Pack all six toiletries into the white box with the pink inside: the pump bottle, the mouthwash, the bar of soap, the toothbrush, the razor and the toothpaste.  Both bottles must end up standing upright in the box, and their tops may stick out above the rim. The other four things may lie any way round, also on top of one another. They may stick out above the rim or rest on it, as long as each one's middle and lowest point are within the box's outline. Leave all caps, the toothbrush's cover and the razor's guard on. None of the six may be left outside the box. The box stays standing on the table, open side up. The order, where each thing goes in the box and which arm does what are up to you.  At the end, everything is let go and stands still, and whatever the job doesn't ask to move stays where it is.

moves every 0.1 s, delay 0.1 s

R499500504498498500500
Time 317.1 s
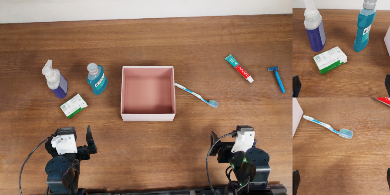C569 R568701295490551585599512504093 L443691295488537592599501512093

R497499507497497499500
R494498515493493499500
R491494520490489498500
R488490525487484497492
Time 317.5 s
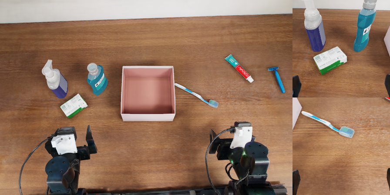C569 R567703297489558581599510507093 L443691295488537592599501512093

R486482530487481497492
R484479535486477495484
R484479539484474493487
R484479542482470490479
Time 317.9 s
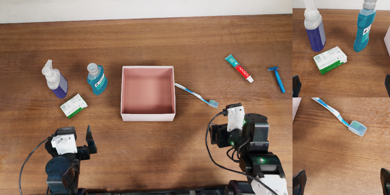C569 R564703305479576561597509521077 L443691295488537592599501512093

R483480544482468488485
R482482547483467485479
R483483550485467483485
R488488548488470482491
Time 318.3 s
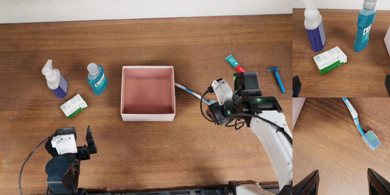C569 R557701318477595521585509552045 L443691295488537592599501512093

R491493546491474482500
R494497540494478484500
R495501537495482486500
R497506529497486488500
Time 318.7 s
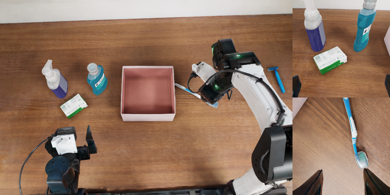C569 R554700329488599504572505569043 L443691295488537592599501512093

R498510524498488489500
R499507515499492493500
R500502511501495496500
R500497509502498498500
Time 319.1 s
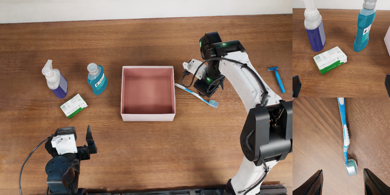C569 R553704334498600499564502577043 L443691295488537592599501512093

R499496508
R498496508
R498496507
R498498506
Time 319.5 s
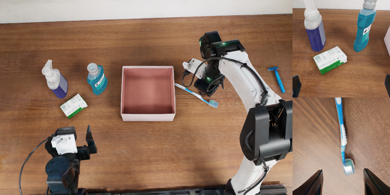C569 R553703336499600500563500577043 L443691295488537592599501512093

R499500503
hold
hold
hold
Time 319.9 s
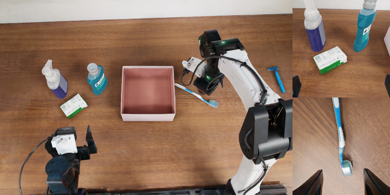C569 R553703336499600501563500577043 L443691295488537592599501512093

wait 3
R500510500
R500521499
R501536497
R502549491496500500500
R503547488495500499500
R503539488495501499500
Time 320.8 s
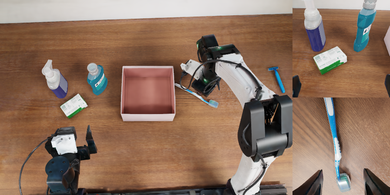C569 R552713338499600503563499578043 L443691295488537592599501512093

R502530491
R502527492
R502521491
R502514490
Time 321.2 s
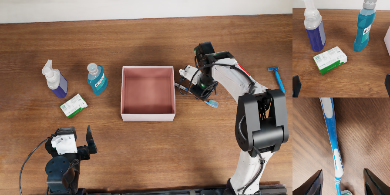C569 R552722337499600501563500578043 L443691295488537592599501512093

R502509492
R502507492
R502507492
R502507492
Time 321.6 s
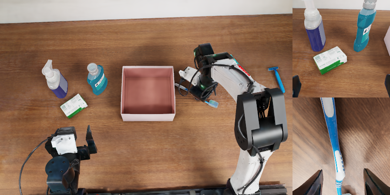C569 R552723337499600500563500578043 L443691295488537592599501512093

R502505494
R501502497
hold
hold
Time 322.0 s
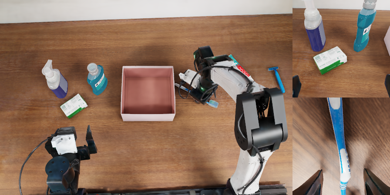C569 R553724335500600499563501578043 L443691295488537592599501512093

hold
hold
R500499501501500501464
R500499501501500501464
R500498500500500500486
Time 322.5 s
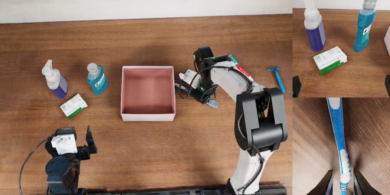C569 R553725335500600499563501577016 L443691295488537592599501512093

hold
R500498500
hold
R500485504
R499471507
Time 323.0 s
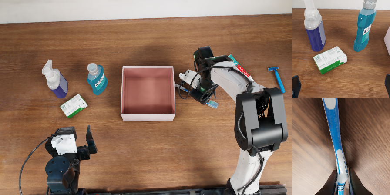C569 R553725335500600498563501577011 L443691295488537592599501512093

R498445512
R497425517506500502490
R493423516508494502490
R489428515510489502490
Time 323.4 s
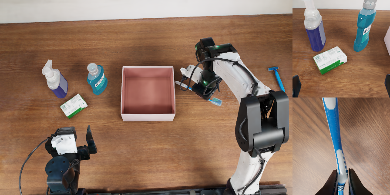C569 R553710334501600493563505577011 L443691295488537592599501512093

R475446509509477501490
R461460505508467500490
R446472503508455500490
R440478504508449500490
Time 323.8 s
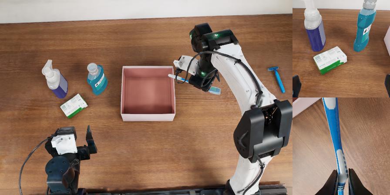C569 R544695336500600499545501589011 L443691295488537592599501512093

R437487505508443500490
R436495506507440500490
R436508505505442499490
R435514506504444499490
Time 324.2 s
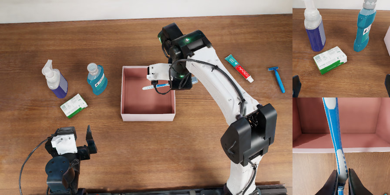C569 R519690335497600506483493598011 L443691295488537592599501512093

R449519507504456500490
R463522506503466501490
R481515505502479501490
R491510502500488500490
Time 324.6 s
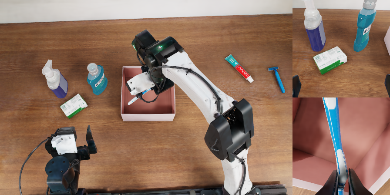C569 R505695336493599510448488585011 L443691295488537592599501512093

R495509500498493500490
R496509499498495500490
R496509499498496500490
R496508499498497500490
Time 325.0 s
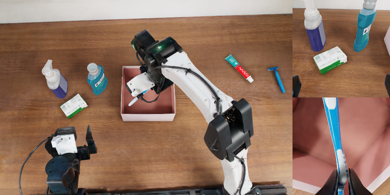C569 R505695336493599510444488582011 L443691295488537592599501512093

R496508499
R497505499
R497501500
hold
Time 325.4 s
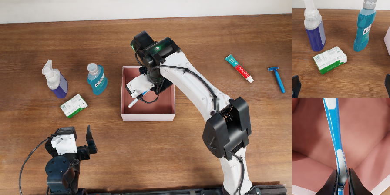C569 R504697336493599508443490582011 L443691295488537592599501512093

hold
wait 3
R500509501
R500518501
R502538498
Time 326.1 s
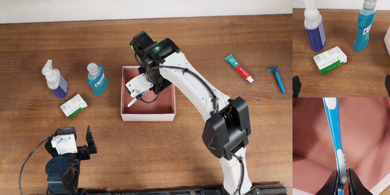C569 R503699337492599510443487581011 L443691295488537592599501512093

R504551495
R505554493497500498490
R506552492496500498490
R506540493497500498490
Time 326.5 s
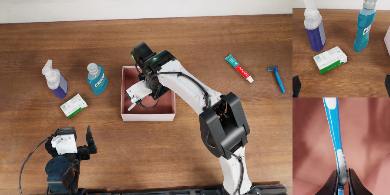C569 R503715337491599510443487581011 L443691295488537592599501512093

R506529494497500498490
R505516495
R504508496
R504505496
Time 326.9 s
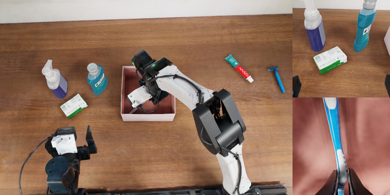C569 R503722337492599508443489581011 L443691295488537592599501512093

R504505497
R504504497
R504504497
R504504497
R503503498
R502501500
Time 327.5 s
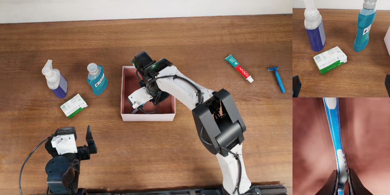C569 R504723335493600507443490581011 L443691295488537592599501512093

hold
hold
R500499500501500500514
R500499500501500500511
R501499500500501500508
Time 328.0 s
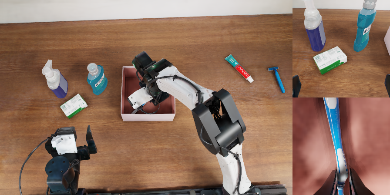C569 R504723335493599507442490581017 L443691295488537592599501512093

R500498501
R500498501
R500498501
R498485504
R496472506500502500500
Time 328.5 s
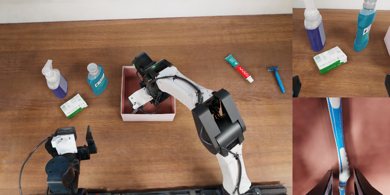C569 R504723335494600506442491581022 L443691295488537592599501512093

R498447510501509502500
R501429513502517503500
R516428514502524504500
R529431519504528505500
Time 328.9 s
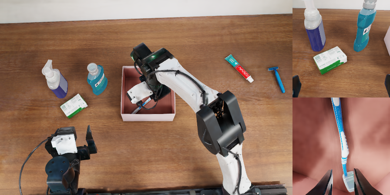C569 R506708335497600502451497587022 L443691295488537592599501512093

R553446521504533505509
R567456522504536505509
R578468521503540505512
R583480518500543505508
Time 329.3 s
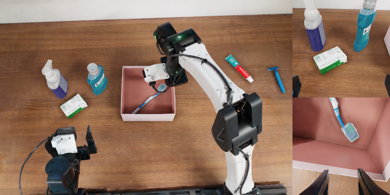C569 R524696342495600505480494598032 L443691295488537592599501512093

R584489516499544505511
R583492515498544506508
R581491515499543506511
R580490517500543506508
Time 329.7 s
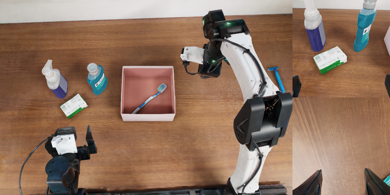C569 R559695350494600505533498594049 L443691295488537592599501512093

R579492523502541506500
R580498524502539506500
R573511522500535505500
R567518522501530505500
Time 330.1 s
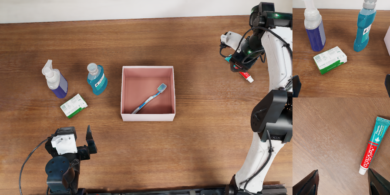C569 R584693356493599509566498575052 L443691295488537592599501512093

R543523517501522504500
R524525512501516503500
R509514508502510502500
R500507503500505502500
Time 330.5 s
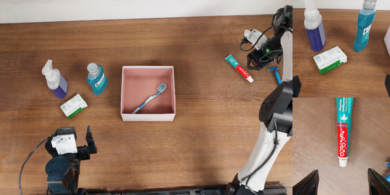C569 R601701360493599512582499558052 L443691295488537592599501512093

R498505500499503502500
R498504501
R499504500
R499504500
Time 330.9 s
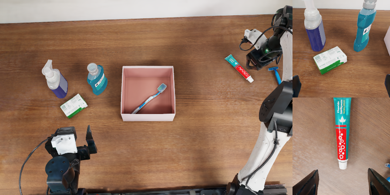C569 R600701361492599512583500556052 L443691295488537592599501512093

R499504500
R499504500
R499504500
R500503500
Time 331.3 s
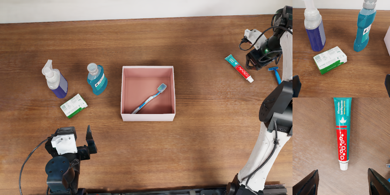C569 R600702361491599512584501555052 L443691295488537592599501512093

hold
hold
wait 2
R500509502
R500520503
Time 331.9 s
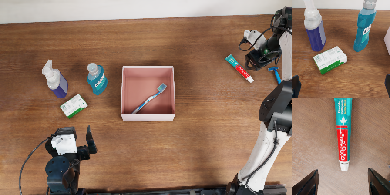C569 R600703361491599512584501555052 L443691295488537592599501512093

R498534502499498500500
R497543502498498500500
R496540501497498501500
R495534499497498501500
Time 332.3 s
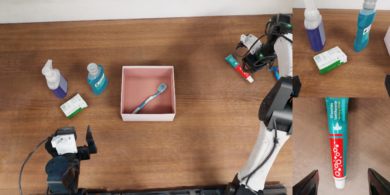C569 R601716363491599512584501555052 L443691295488537592599501512093

R495524501
R495519502
R495512501
R496507499
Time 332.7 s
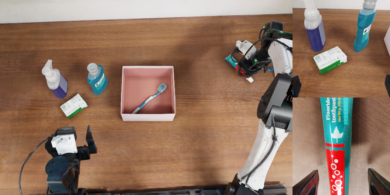C569 R600723364491599512583501555052 L443691295488537592599501512093

R496502499
R497500500
R497500500
R497500500
R498499500
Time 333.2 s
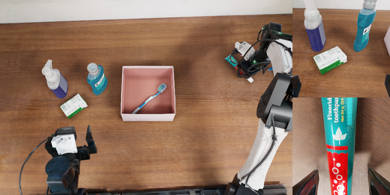C569 R600724363491599511583502555052 L443691295488537592599501512093

R498499500
hold
hold
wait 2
R501499500501500500463
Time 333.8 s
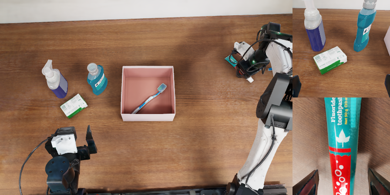C569 R599724363491599511583502556052 L443691295488537592599501512093

R501499500501500500463
R501498500500500499483
R500498500500500500493
R500498500500500500493
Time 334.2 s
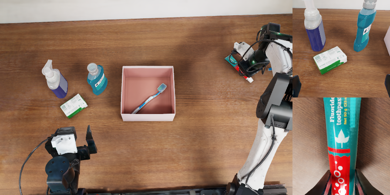C569 R599725363491599511583502556023 L443691295488537592599501512093

R500498500500500500493
R501485504 L498501503498502500500
R502472507500501500490 L497501505497503500500
R502447512503507499490 L495502511492510501500
R501432514504513499490 L497500516488517501500
R488430506503519500490 L499496520485524503494
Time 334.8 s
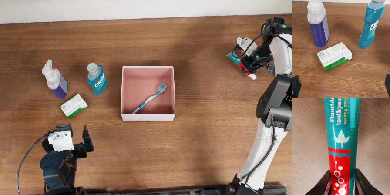C569 R599711362490599507585505553023 L437696297488548587599500513093

R478434504505522499490 L504489523486531504494
R458449493503526500490 L503487526485536507490
R446449489505529499490 L500487527484538509493
R433457483505533499490 L496488528486538512491
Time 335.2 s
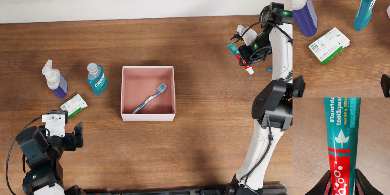C569 R586698359490599507593507536023 L436698302512571569599497486081

R428470482504537500490 L492487528489536515493
R427485479502541501490 L489490527490534517490
R428492479501544501490 L487492528490533518493
R430491479502545501490 L487497527491531520500
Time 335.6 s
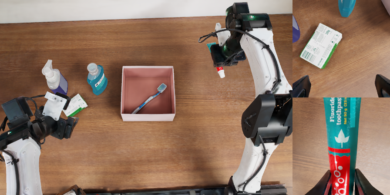C569 R561693353492599511599507512023 L434698308524584548591497459070

R430488481503546501490 L487501526491529520500
R431486482504546501490 L487504523492526520500
R431487484505545501490 L487507523493523519500
R430488485506544500490 L489508518495519516500
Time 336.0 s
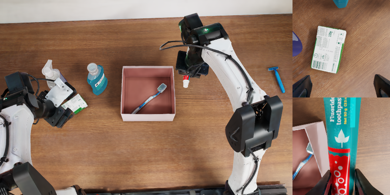C569 R531693342496599510596507473023 L430700315520594527574504433069

R430488488507543500490 L492509515496516514500
R432497492507539500490 L495504510498511509500
R437509493505536500490 L497499508500507506500
R457517498504530499490 L497495507501504503500
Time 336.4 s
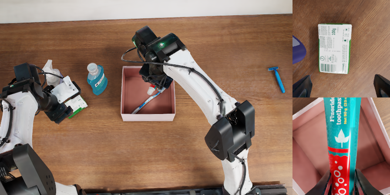C569 R507691334498599514585509449023 L428704317514597521565507425069

R474519503505524499490 L499495507501503502500
R492510508505517499490 L500495508502503501500
R501501512506512499504 L501496507502503501500
R504500511505508498490 L501496505
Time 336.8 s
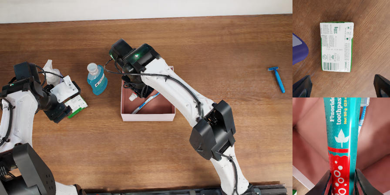C569 R497697331500599514574509434023 L428703318512597521564508424069

R504500510504506497493 L501498504
R504500510504505497493 L500499503
R504500510504504498493
R503499509504503498490
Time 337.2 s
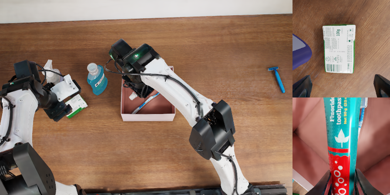C569 R497698331502599515572509431023 L428703319512597522563509423069

R501497507503502499490
R500497505
R500498502
R500500500
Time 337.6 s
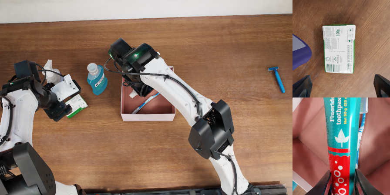C569 R497697333504598518570510430023 L428703319512597521562509422069

hold
hold
R499509502 L502509503
R498519505 L503519505
R500538502 L506534505
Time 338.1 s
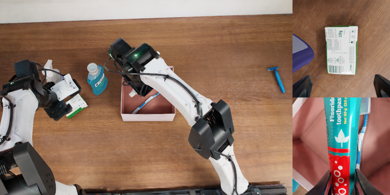C569 R496697334502598520570513430023 L428703321511596524562512422069

R505557496496499497490 L510548500496499498500
R509563492495499496490 L510548495493499498500
R509560492495499496490 L509541492493498498500
R509546492496500497490 L506532493495497498500
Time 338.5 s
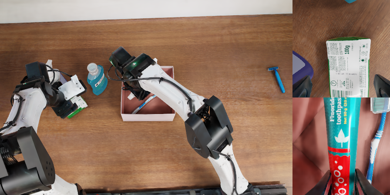C569 R495714336501598521570515430023 L430716325512596525560513421069

R509535492496500497490 L505529493496497499500
R509521493496499498504 L504523490495497499500
R508513494497500498500 L504519487494497499500
R507510494497499498490 L502512487495497499500
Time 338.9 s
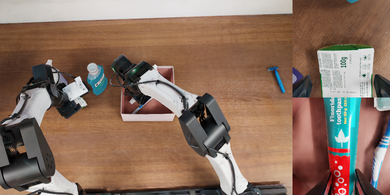C569 R495720335502598520570513430023 L431721327512596524560512421069

R507509494497499498490 L502510488496497499500
R507509494497499498490 L502510488496497499500
R507509494497499498490 L502510488496497499500
R505507495 L501507491497498499500
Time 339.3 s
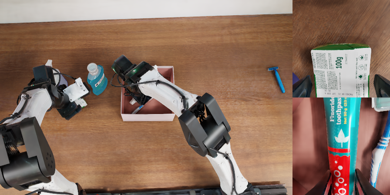C569 R496721335503598520570512430023 L431722325513597523561511421069

R503504497 L500504495
R501502498 L500502497
L500501498
hold
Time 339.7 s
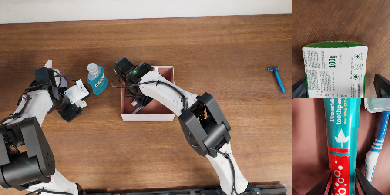C569 R497723334504598518571510430023 L431723324513597521562509422069

hold
hold
R499500500500500501514 L499500499500500500472
R499500500500500501514 L499500500500500500472
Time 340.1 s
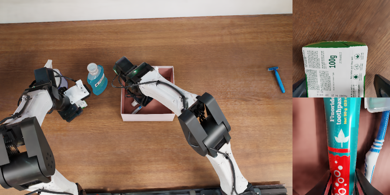C569 R497723334504598518571510430024 L431723324513597521562509422062

R500500500500500500509 L499500500500500500487
L499500500500500501489
L499500500500500501489
L499500500500500501489
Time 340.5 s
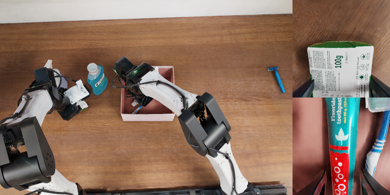C569 R497723334503598518571510430035 L431723324513597521562509422053

R498487503 L498488504
R496474505 L498476507
R498450509501497501500 L497450509
R501433511503494502500 L497425516506499501490
R519431510504490502500 L505410516509498502490
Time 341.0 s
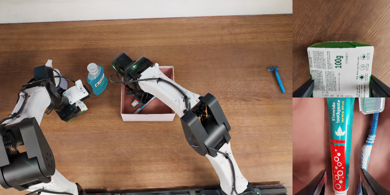C569 R498715334506599515572506431035 L432718320514598512562501422053

R533431510505488503500 L513406514511497502490
R556440508506486502500 L528422504510498501490
R572452506506483502500 L539439497509497501490
R581471503504480499500 L552458490507497500490
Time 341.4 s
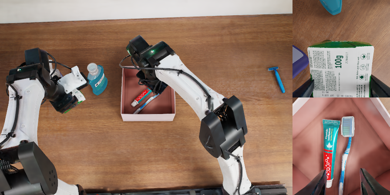C569 R513699336505599516578506437035 L437695320513598515563504422053

R581483504503478498500 L560468488506495500490
R579489503502475498500 L569479489504494499490
R578489503502473498500 L573488490502492499490
R577487504504472498505 L573493503501490499490
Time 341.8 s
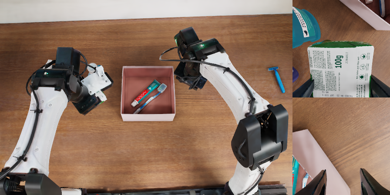C569 R547697339504599516587505452035 L462687316512598519560508421053

R576487505505471498505 L571493516502489499490
R575487504505471498500 L568493535502488499490
R575488505504470498500 L567491546504489498490
R574488505505470498500 L560499546504490498490
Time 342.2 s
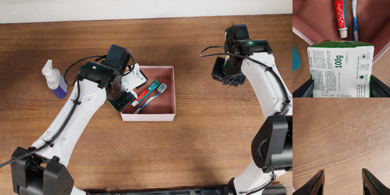C569 R572696341503598518595503468039 L484689321510598517564507423053

R574488508506470498500 L553507539504492498490
R574488512506471498500 L536513527503494499490
R575490515506472498500 L523513519504495498490
R575494513505473499500 L512502512505496498490
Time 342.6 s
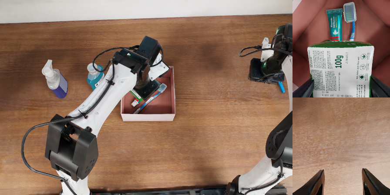C569 R601695342500598521599502488039 L499696332509598517568507427053

R575495514505474499500 L507494508504498498490
R569503516506476499500 L505494503
R562511518506478499500 L505494503
R538518516505482499500 L505494502
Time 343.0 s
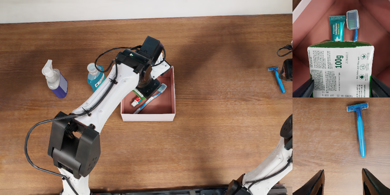C569 R628697345497598522600502507039 L500697334509598519570507429053

R520520515505486500500 L505494502
R505508513505490500500 L504494503
R499498512505493500500 L503494503
R498493511505496500500 L502494504
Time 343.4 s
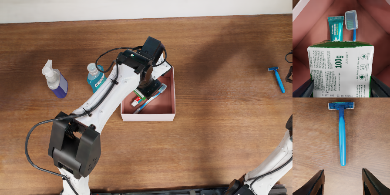C569 R636705347494597522598502519039 L501697334509598519570508429053

R498492510504498500500 L502495503
R498492509504498500500 L501497502
R498492510504499500500
R499493508503499500500
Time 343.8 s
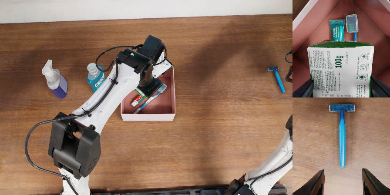C569 R636705347494597523598502520039 L501696334510597521570508429053

R500495506
R499499503
R498502501
R498502500
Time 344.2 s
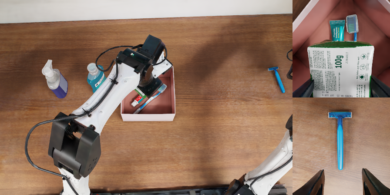C569 R637703349494596526598501521039 L501696334510597521570508429053

R499502500
hold
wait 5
R498510502 L500514499
R497520505 L501528498
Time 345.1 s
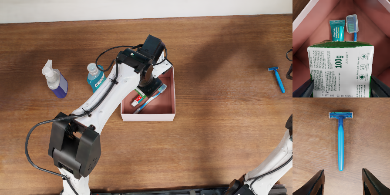C569 R636703349494597525598501521039 L502696335510597521570508429053

R495535508 L500550496
R491550506497500502500 L496566490496499503490
R491550502496501503500 L495560489496500503490
R492543499496502503500 L494547487495500503490
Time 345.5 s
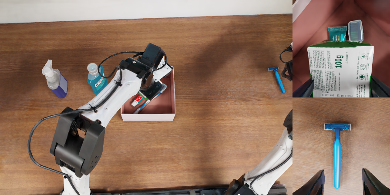C569 R636712354495596528597498523039 L503709337512596524570509429053

R495532498497502502500 L495525490497500502490
R496527498497502502500 L497513492
R496521496497502502500 L497509493
R496516495497502502500 L497509492
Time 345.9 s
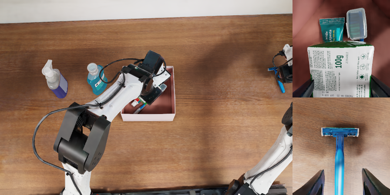C569 R635720356494596527597499523039 L502715336510597523570509429053

R497511494498502501500 L497509492
R498509494498502501500 L497509492
R497509493498502501500 L498506494
R497508493498502501500 L499503497
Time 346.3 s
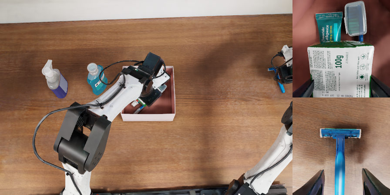C569 R635722356494596527597500523039 L502717334510597521570509429053

R498505495
hold
hold
hold
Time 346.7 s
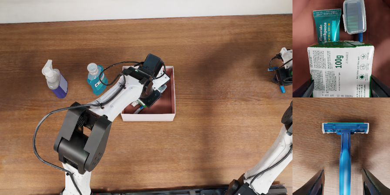C569 R634724355493596525598501521039 L501718334509597521570509429053

R501498500
R501497500
R501497500
R501497500
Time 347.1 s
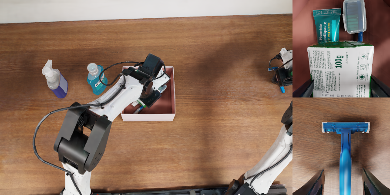C569 R634725354493597525598501521039 L501718334509597521570509429053

R501496501
R501497501
R501496501
R501497501500500500467 L500498500500500500517
R501497501500500500467 L500498500500500500517
R501496501500500500487 L500498500500500500511
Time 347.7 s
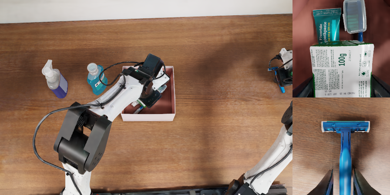C569 R634725354493597525598501521015 L501718334509597521570509429063

R501497501
R501497502
R501496502
R503484505 L502486503
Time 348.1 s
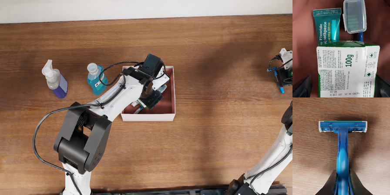C569 R634724354493597524598502521011 L501718334509597521570509429068

R505473508 L504473506501499499500
R503452509502504499490 L507444512505494496500
R499440506501507500490 L508421513508488493500
R482438499501511501491 L502409511511483491500
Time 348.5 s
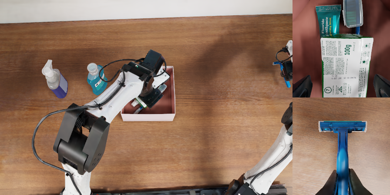C569 R634712355493597524598502520010 L501710332507598517572507431068

R470436499503513500491 L497407509513480490500
R447451493502515501491 L481422505512479491507
R432463488501517501491 L469436503511478492507
R422484484500519503491 L447454502511475492508
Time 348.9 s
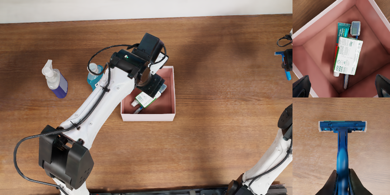C569 R622693354496596526600502509010 L499683333511595530583507445073

R421499483498522504491 L426466504512472492505
R422507482497524504491 L412483500511470494508
R424509482497526504491 L409496498511470495506
R425507482498527503491 L409503496510471496508
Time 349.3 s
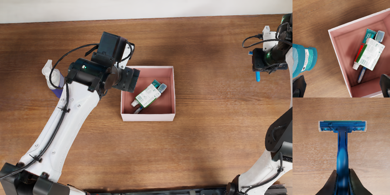C569 R593689349498596527600504495010 L477671333509588547596505472083

R426505482499528503491 L409505495510472497505
R427505483499529502491 L410504495510474498500
R428506483500530502491 L411505494510475498500
R429507484500530502491 L417510497508479499500
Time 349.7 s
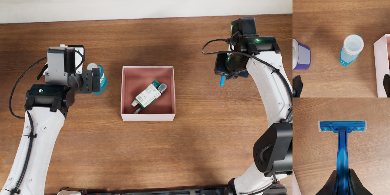C569 R561688343500596527596507474010 L442671332491578561599503510089

R431507484500530501491 L423515499506483499500
R431506485500529501491 L446521504503490500500
R430506489501529501491 L465525506501495500500
R429509493501527500491 L485523506
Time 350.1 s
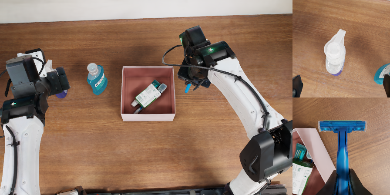C569 R537688337503596527590510457010 L422673333480572566596501528089

R429512493501526500491 L492519502497501499500
R432517495502524499491 L496512501497502500500
R435521496502523499491 L495510501
R456527498502519499491 L495510501
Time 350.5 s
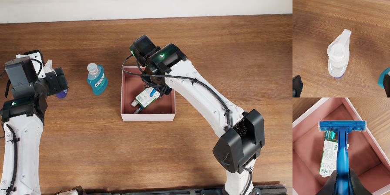C569 R510689332506596526580511441010 L421675334480573566596500529089

R473532501502515498491 L495510501
R491524504501511498491 L497508500
R499517507502508498491 L498505500
R502511508502505498491 L499502500
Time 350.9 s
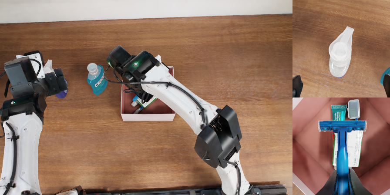C569 R500695330509596525572511431010 L420678334480574564596501528089

R502510506501503497491
R503510505501502497491
R503510505501501497491
R503510504500501497491
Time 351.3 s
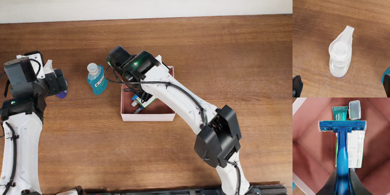C569 R500695331509596527570513430010 L419678334481574564596501527089

R503510502499500497491
R502507501
R501502500
hold
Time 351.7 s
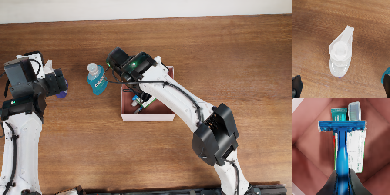C569 R500697331512596526571511430010 L419678334481574564596501527089

hold
R500509500 L498509506
R500519500 L496519512
R502533497 L493533518
R504541495498500498491 L492542520
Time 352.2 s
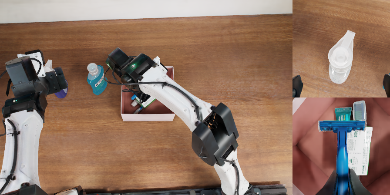C569 R499702333510595528570513430010 L418682338480573566596501528089

R505535495497500498491 L494538517
R506528494497500497491 L497531513
R504518495498500498491 L498522511
R504511496 L498518511
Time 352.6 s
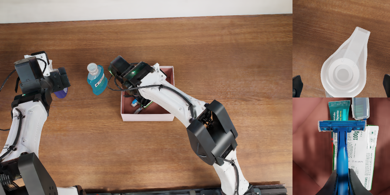C569 R499710332511595528570512430010 L416694344480574565596501528089

R504507496 L499513505
R503507497 L501507501
R503506496
R503506496
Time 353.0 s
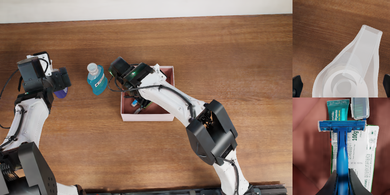C569 R499711332511595528570512430010 L415697345480574564596501528089

R503505497
R502503499
R501502499
hold
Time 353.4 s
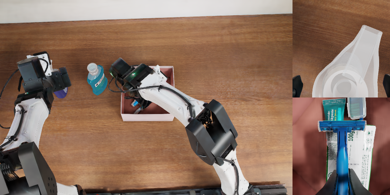C569 R500712331512596527571511430010 L415697345480574564596501528089

hold
hold
hold
R500500500500500500517 L501500501500499500460
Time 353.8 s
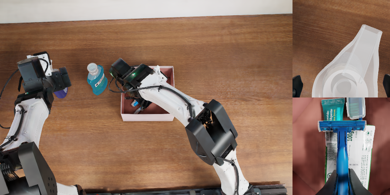C569 R500712331512596527571511430010 L415697345480574564596501528089

R500500500500500500517 L501500501500500500460
R500500500500500500513 L500499500501499500464
L499499500500499500482
L500500500500499500490
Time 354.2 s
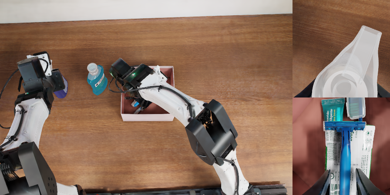C569 R500712331512596527571511430026 L415697345480574564596501528043

L500500500500499500490
L499500500500499499490
R498487503 L499487500
R496473506500499500500 L500474500
R501458509500497500500 L500449501501503500490
R507447511502495502500 L499425505504506501490
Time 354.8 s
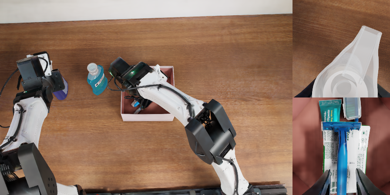C569 R501708331514596524571507430026 L416696342482579558596501528042

R525451512502493501500 L502402509509510502490
R539453513502491501500 L504384513515512503490
R558456512502488501500 L518387503516514504490
R573463506501486499500 L532401492515516503490
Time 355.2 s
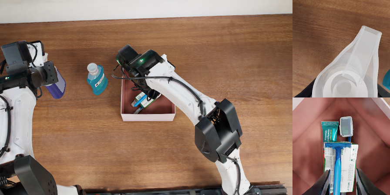C569 R513699335516596523574504433026 L418675342489581558598500520042

R581475505500483498500 L548426479512517503490
R581482506500480498500 L562443475512519502490
R578485506499479497500 L569457471511519501490
R574485506499479497500 L570471466508518500490
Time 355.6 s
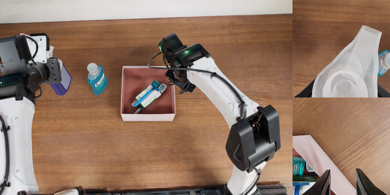C569 R539696338517596524580501440026 L432661335496578563600500506042

R555485506500482499500 L571483468505517500490
R540486504501484500500 L571487473504516500490
R517486502502488501500 L570487481505514499490
R503486499502490502500 L569486487505512499490
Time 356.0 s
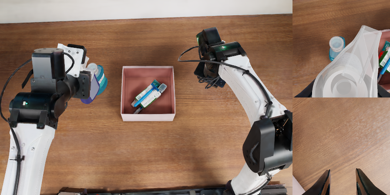C569 R560696341518596523587495451026 L462658324513577563598501479042

R497485499503494503500 L569486496505510499490
R497485499503496503500 L568486504505509498490
R497484500504497503500 L569486514505508498490
R497484500504498503500 L570480518507508497490
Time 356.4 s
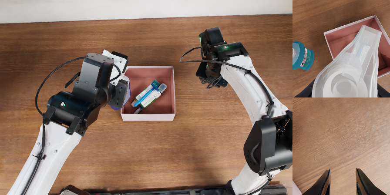C569 R560695341517596523589495454026 L486662322522579557593501462042

R498487500503498503500 L566484518508507496490
R499493500 L562491516508507496490
R500498500 L542508512506506496490
L526519509506505496490
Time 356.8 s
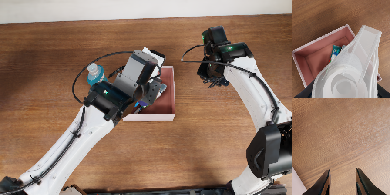C569 R559692341514596526590499456026 L507667326530577556588501452042

L513529501504504497490
L511539492501504499490
L515529486502504499490
L518518485503503499490
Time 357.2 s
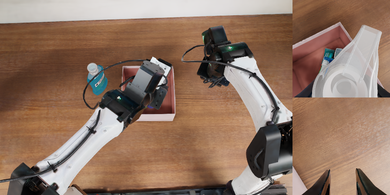C569 R559692341514596526590499456026 L510681325532576556586501450042

L514502490503501498490
L507492498504499498490
L503487504504498497490
L503487504504499497490
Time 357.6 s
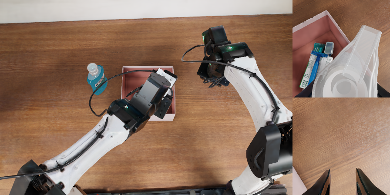C569 R559692341514596526590499456026 L513685322533577555585501447042

L503487504504499497490
L503487503504499497490
L502488502503499498490
L502490501503499498490
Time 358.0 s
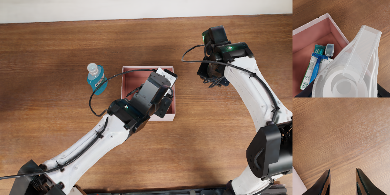C569 R559692341514596526590499456026 L513685322533576556585501448042

L502490501503500498490
L501490501
L500493500
L500495500
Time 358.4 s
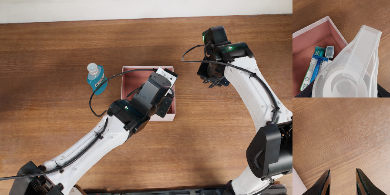C569 R559692340514596526590499456026 L514683323534575557586501448042

L500497501
hold
hold
L501512501
L502525502
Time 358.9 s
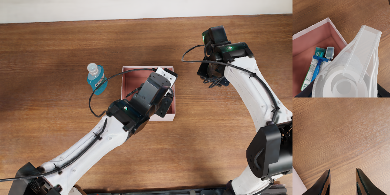C569 R559692340514596526590499456026 L514682323535573559586501449043

L500539500
L497550496495500504490
L497546496495500505490
L497541496495500505490
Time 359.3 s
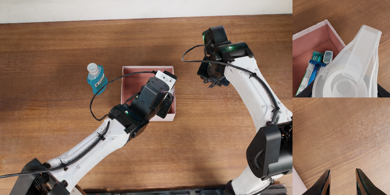C569 R559692341514596526590499456026 L515688324536570561586500449043

L497529497496500504490
L498522497496500503490
L498519497496500503490
L498518497496500503490
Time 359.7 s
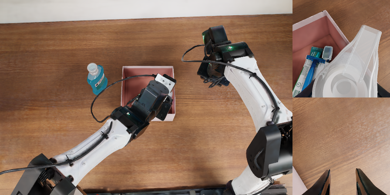C569 R559692341514596526590499456026 L515692324536571560586500449043

L498518497496500503490
L498518497496500503490
L498516497497500503490
L499510498
L500504500
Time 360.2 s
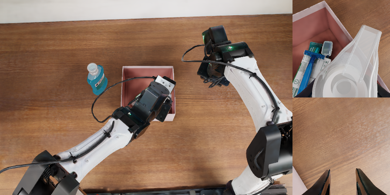C569 R559692341514596526590499456026 L514696323534574558586501449043

hold
hold
hold
L500500500500500500540
L500500500500500500540
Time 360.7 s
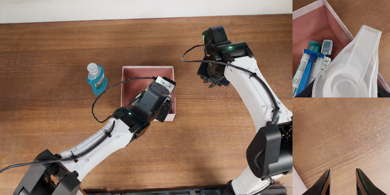C569 R559692341514596526590499456026 L514696323534574559586501449059

L499501499499501500529
L499502499499501501507
L499502499
L499501498
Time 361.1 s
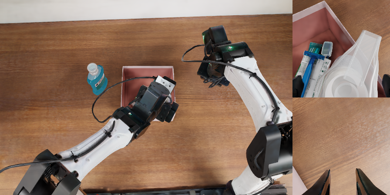C569 R559692341514596526590499456026 L514696323534573559586501449087

L499501499
L500501499
L495490492
L490480484
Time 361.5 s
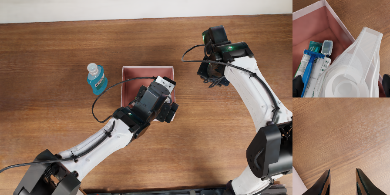C569 R559692341514596526590499456026 L513697322533575557586502449087

L481465479502497498500
L474457477503494497500
L460462484502490498500
L449469493501486499500
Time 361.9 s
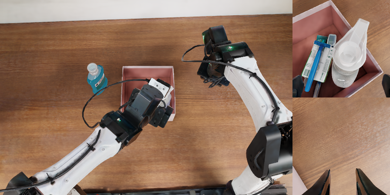C569 R559692341514596526590499456026 L506684315532574559587502450087

L434476509500482499489
L423478520501479499489
L419479527501478499488
L420478530502480499493
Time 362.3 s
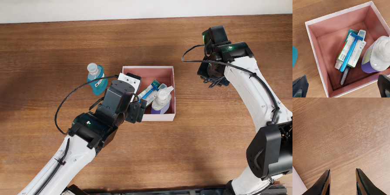C569 R559692341514596526590499456026 L481678319516576563596502473074

L427479534503484499500
L434483535503488499500
L455496531501493499500
L473506528501497499500
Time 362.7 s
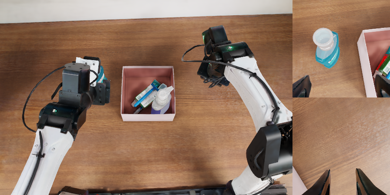C569 R559692341514596526590499456026 L457675330503575566600502494071

L490503518
L496498510
L498494506
L498494506
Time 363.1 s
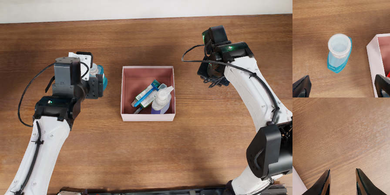C569 R559692341514596526590499456026 L455677333504575566600501493071

L497494506
L497494506
L498495505
L499497503
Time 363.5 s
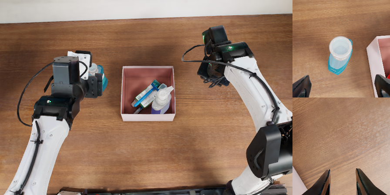C569 R559692341514596526590499456026 L454676334504574567600501493071

L500498502
hold
hold
hold
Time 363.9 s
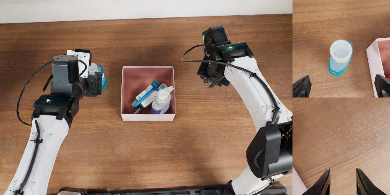C569 R559692341514596526590499456026 L454675335504574567600501493071

hold
L500510509
L500519519
L501529523
L501533521497500501500
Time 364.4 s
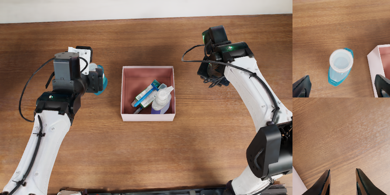C569 R559692341514596526590499456026 L455679341504572569600500493071

L501529517497500501500
L501527513497500501500
L500518506
L500510501
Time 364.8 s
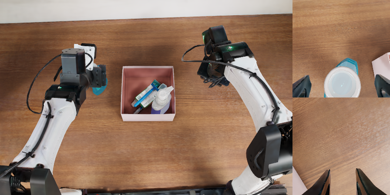C569 R559692341514596526590499456026 L455687347504573568600501493071

L500505498
L500504498
L500504498
L500504498
L500504498
L500504498
L500504498
L500504498
L501504498
L501504498
L500504498
L499504498
L499504498499500500460
L500502499499500500460
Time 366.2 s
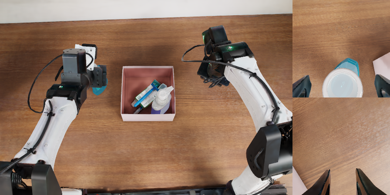C569 R559692341514596526590499456026 L455687347504574568600501493060

L500501499499500500474
L501500500500500500490
L500500500500500500491
L500501500500500500491
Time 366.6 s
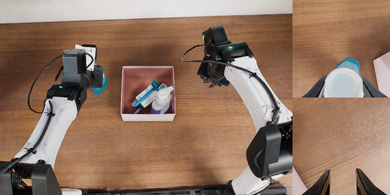C569 R559692341514596526590499456026 L455688347504574567600501493033

L500488500
L500476500
L502452500500502500490
L504430504503503499490
L512416510509505499490
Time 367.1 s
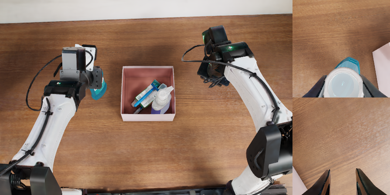C569 R559692341514596526590499456026 L455685343504580559600501493033

L520410514513506498490
L533425509511506498490
L544438504509507498490
L555455502508506498490
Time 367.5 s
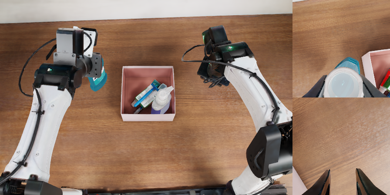C569 R559692341514596526590499456026 L463665344508579561599502485033

L558464500507504497490
L562472498507502497490
L564477497507501496490
L550484499507499496490
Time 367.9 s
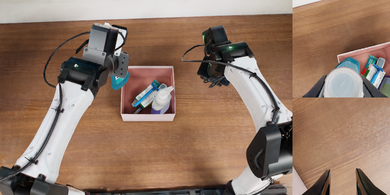C569 R559692341514596526590499456026 L485664342513579560597503474033

L535489502508498496490
L512498509508496496490
L498512510506496497490
L488520510503497498490
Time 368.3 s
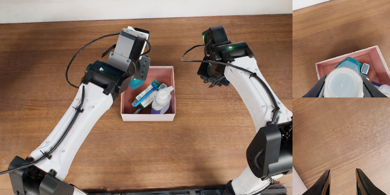C569 R559692341514596526590499456026 L494668343516576563596502473033

L485514513503497498490
L487499512504498498490
L493491508504499498490
L499487504504500498490
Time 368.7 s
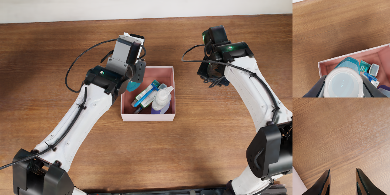C569 R559692341514596526590499456026 L490675345514577563597502476033

L500486504504500498490
L500486504504500498490
L500486504504500497490
L500486504504500497490
L499488503503500498490
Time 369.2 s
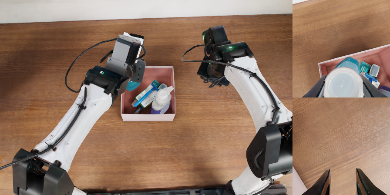C569 R559692341514596526590499456026 L490675346514576564597502476033

L499489501
L500489501
L500489501
L500489501
L500490501
L500490501
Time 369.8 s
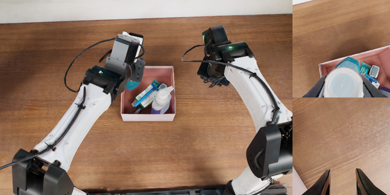C569 R559692341514596526590499456026 L490674346515576564597502476033

L500492501
L500495501
L500498501
hold
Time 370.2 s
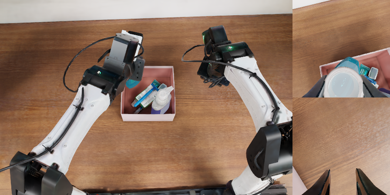C569 R559692341514596526590499456026 L490672346515574565597501476033

hold
hold
L500502500
L500515501
L500528502
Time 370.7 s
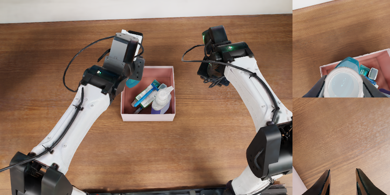C569 R559692341514596526590499456026 L490671347516574566597501476033

L498542499
L496556494495500503490
L495549493494499503490
L495543493494499503490
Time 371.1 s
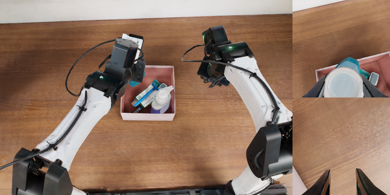C569 R559692341514596526590499456026 L491677348518571569597500475033

L496534495494499503490
L496530494494499503490
L496529494494499503490
L496529494494500503490
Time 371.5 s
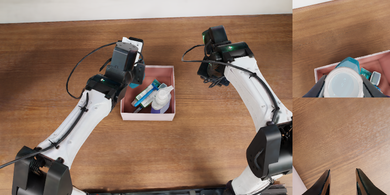C569 R559692341514596526590499456026 L491679348518570569597500475033

L496529494494499503490
L496528494494499503490
L497524495494500503490
L498516497496500502490
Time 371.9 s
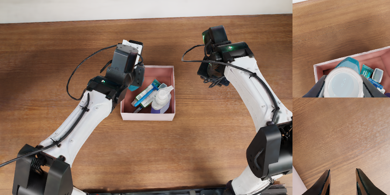C569 R559692341514596526590499456026 L490685347517573566597500475033

L499507499
L499503499
hold
hold
L499501500500500501530
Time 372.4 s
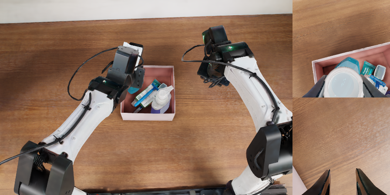C569 R559692341514596526590499456026 L490686347516574565597501475033

L499501500500500501530
L499501500500500500518
hold
hold
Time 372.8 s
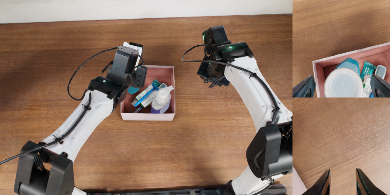C569 R559692341514596526590499456026 L490686347516574565597501475062

L501501499
L498493490
L496483481
L492466466
L491450457
L493452462503499499500
L498463470503499498500
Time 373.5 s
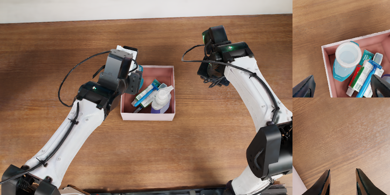C569 R559692341514596526590499456026 L485674335515575565597502475062

L503480484
L504488493
L505491497
L505491497
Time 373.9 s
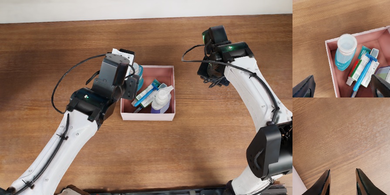C569 R559692341514596526590499456026 L484672332514575565597503476062

L505491497
L505491497
L505490498
L503490500
L502493500
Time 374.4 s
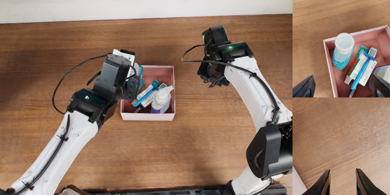C569 R559692341514596526590499456026 L485670331515574565597501476062

L501496500
hold
hold
hold
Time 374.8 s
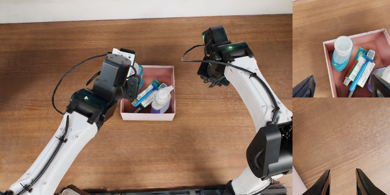C569 R559692341514596526590499456026 L485669331515574566597501476062

hold
hold
hold
hold
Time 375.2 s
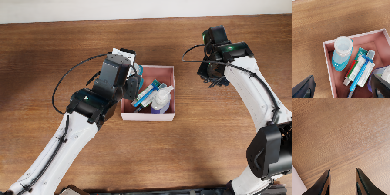C569 R559692341514596526590499456026 L485669331515574566597501476062

hold
hold
hold
hold
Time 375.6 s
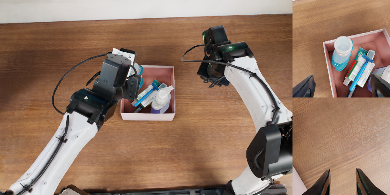C569 R559692341514596526590499456026 L485669331515574566597501476062

hold
hold
hold
hold
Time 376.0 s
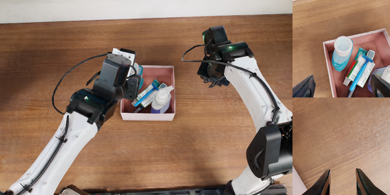C569 R559692341514596526590499456026 L485669331515574566597501476062

done
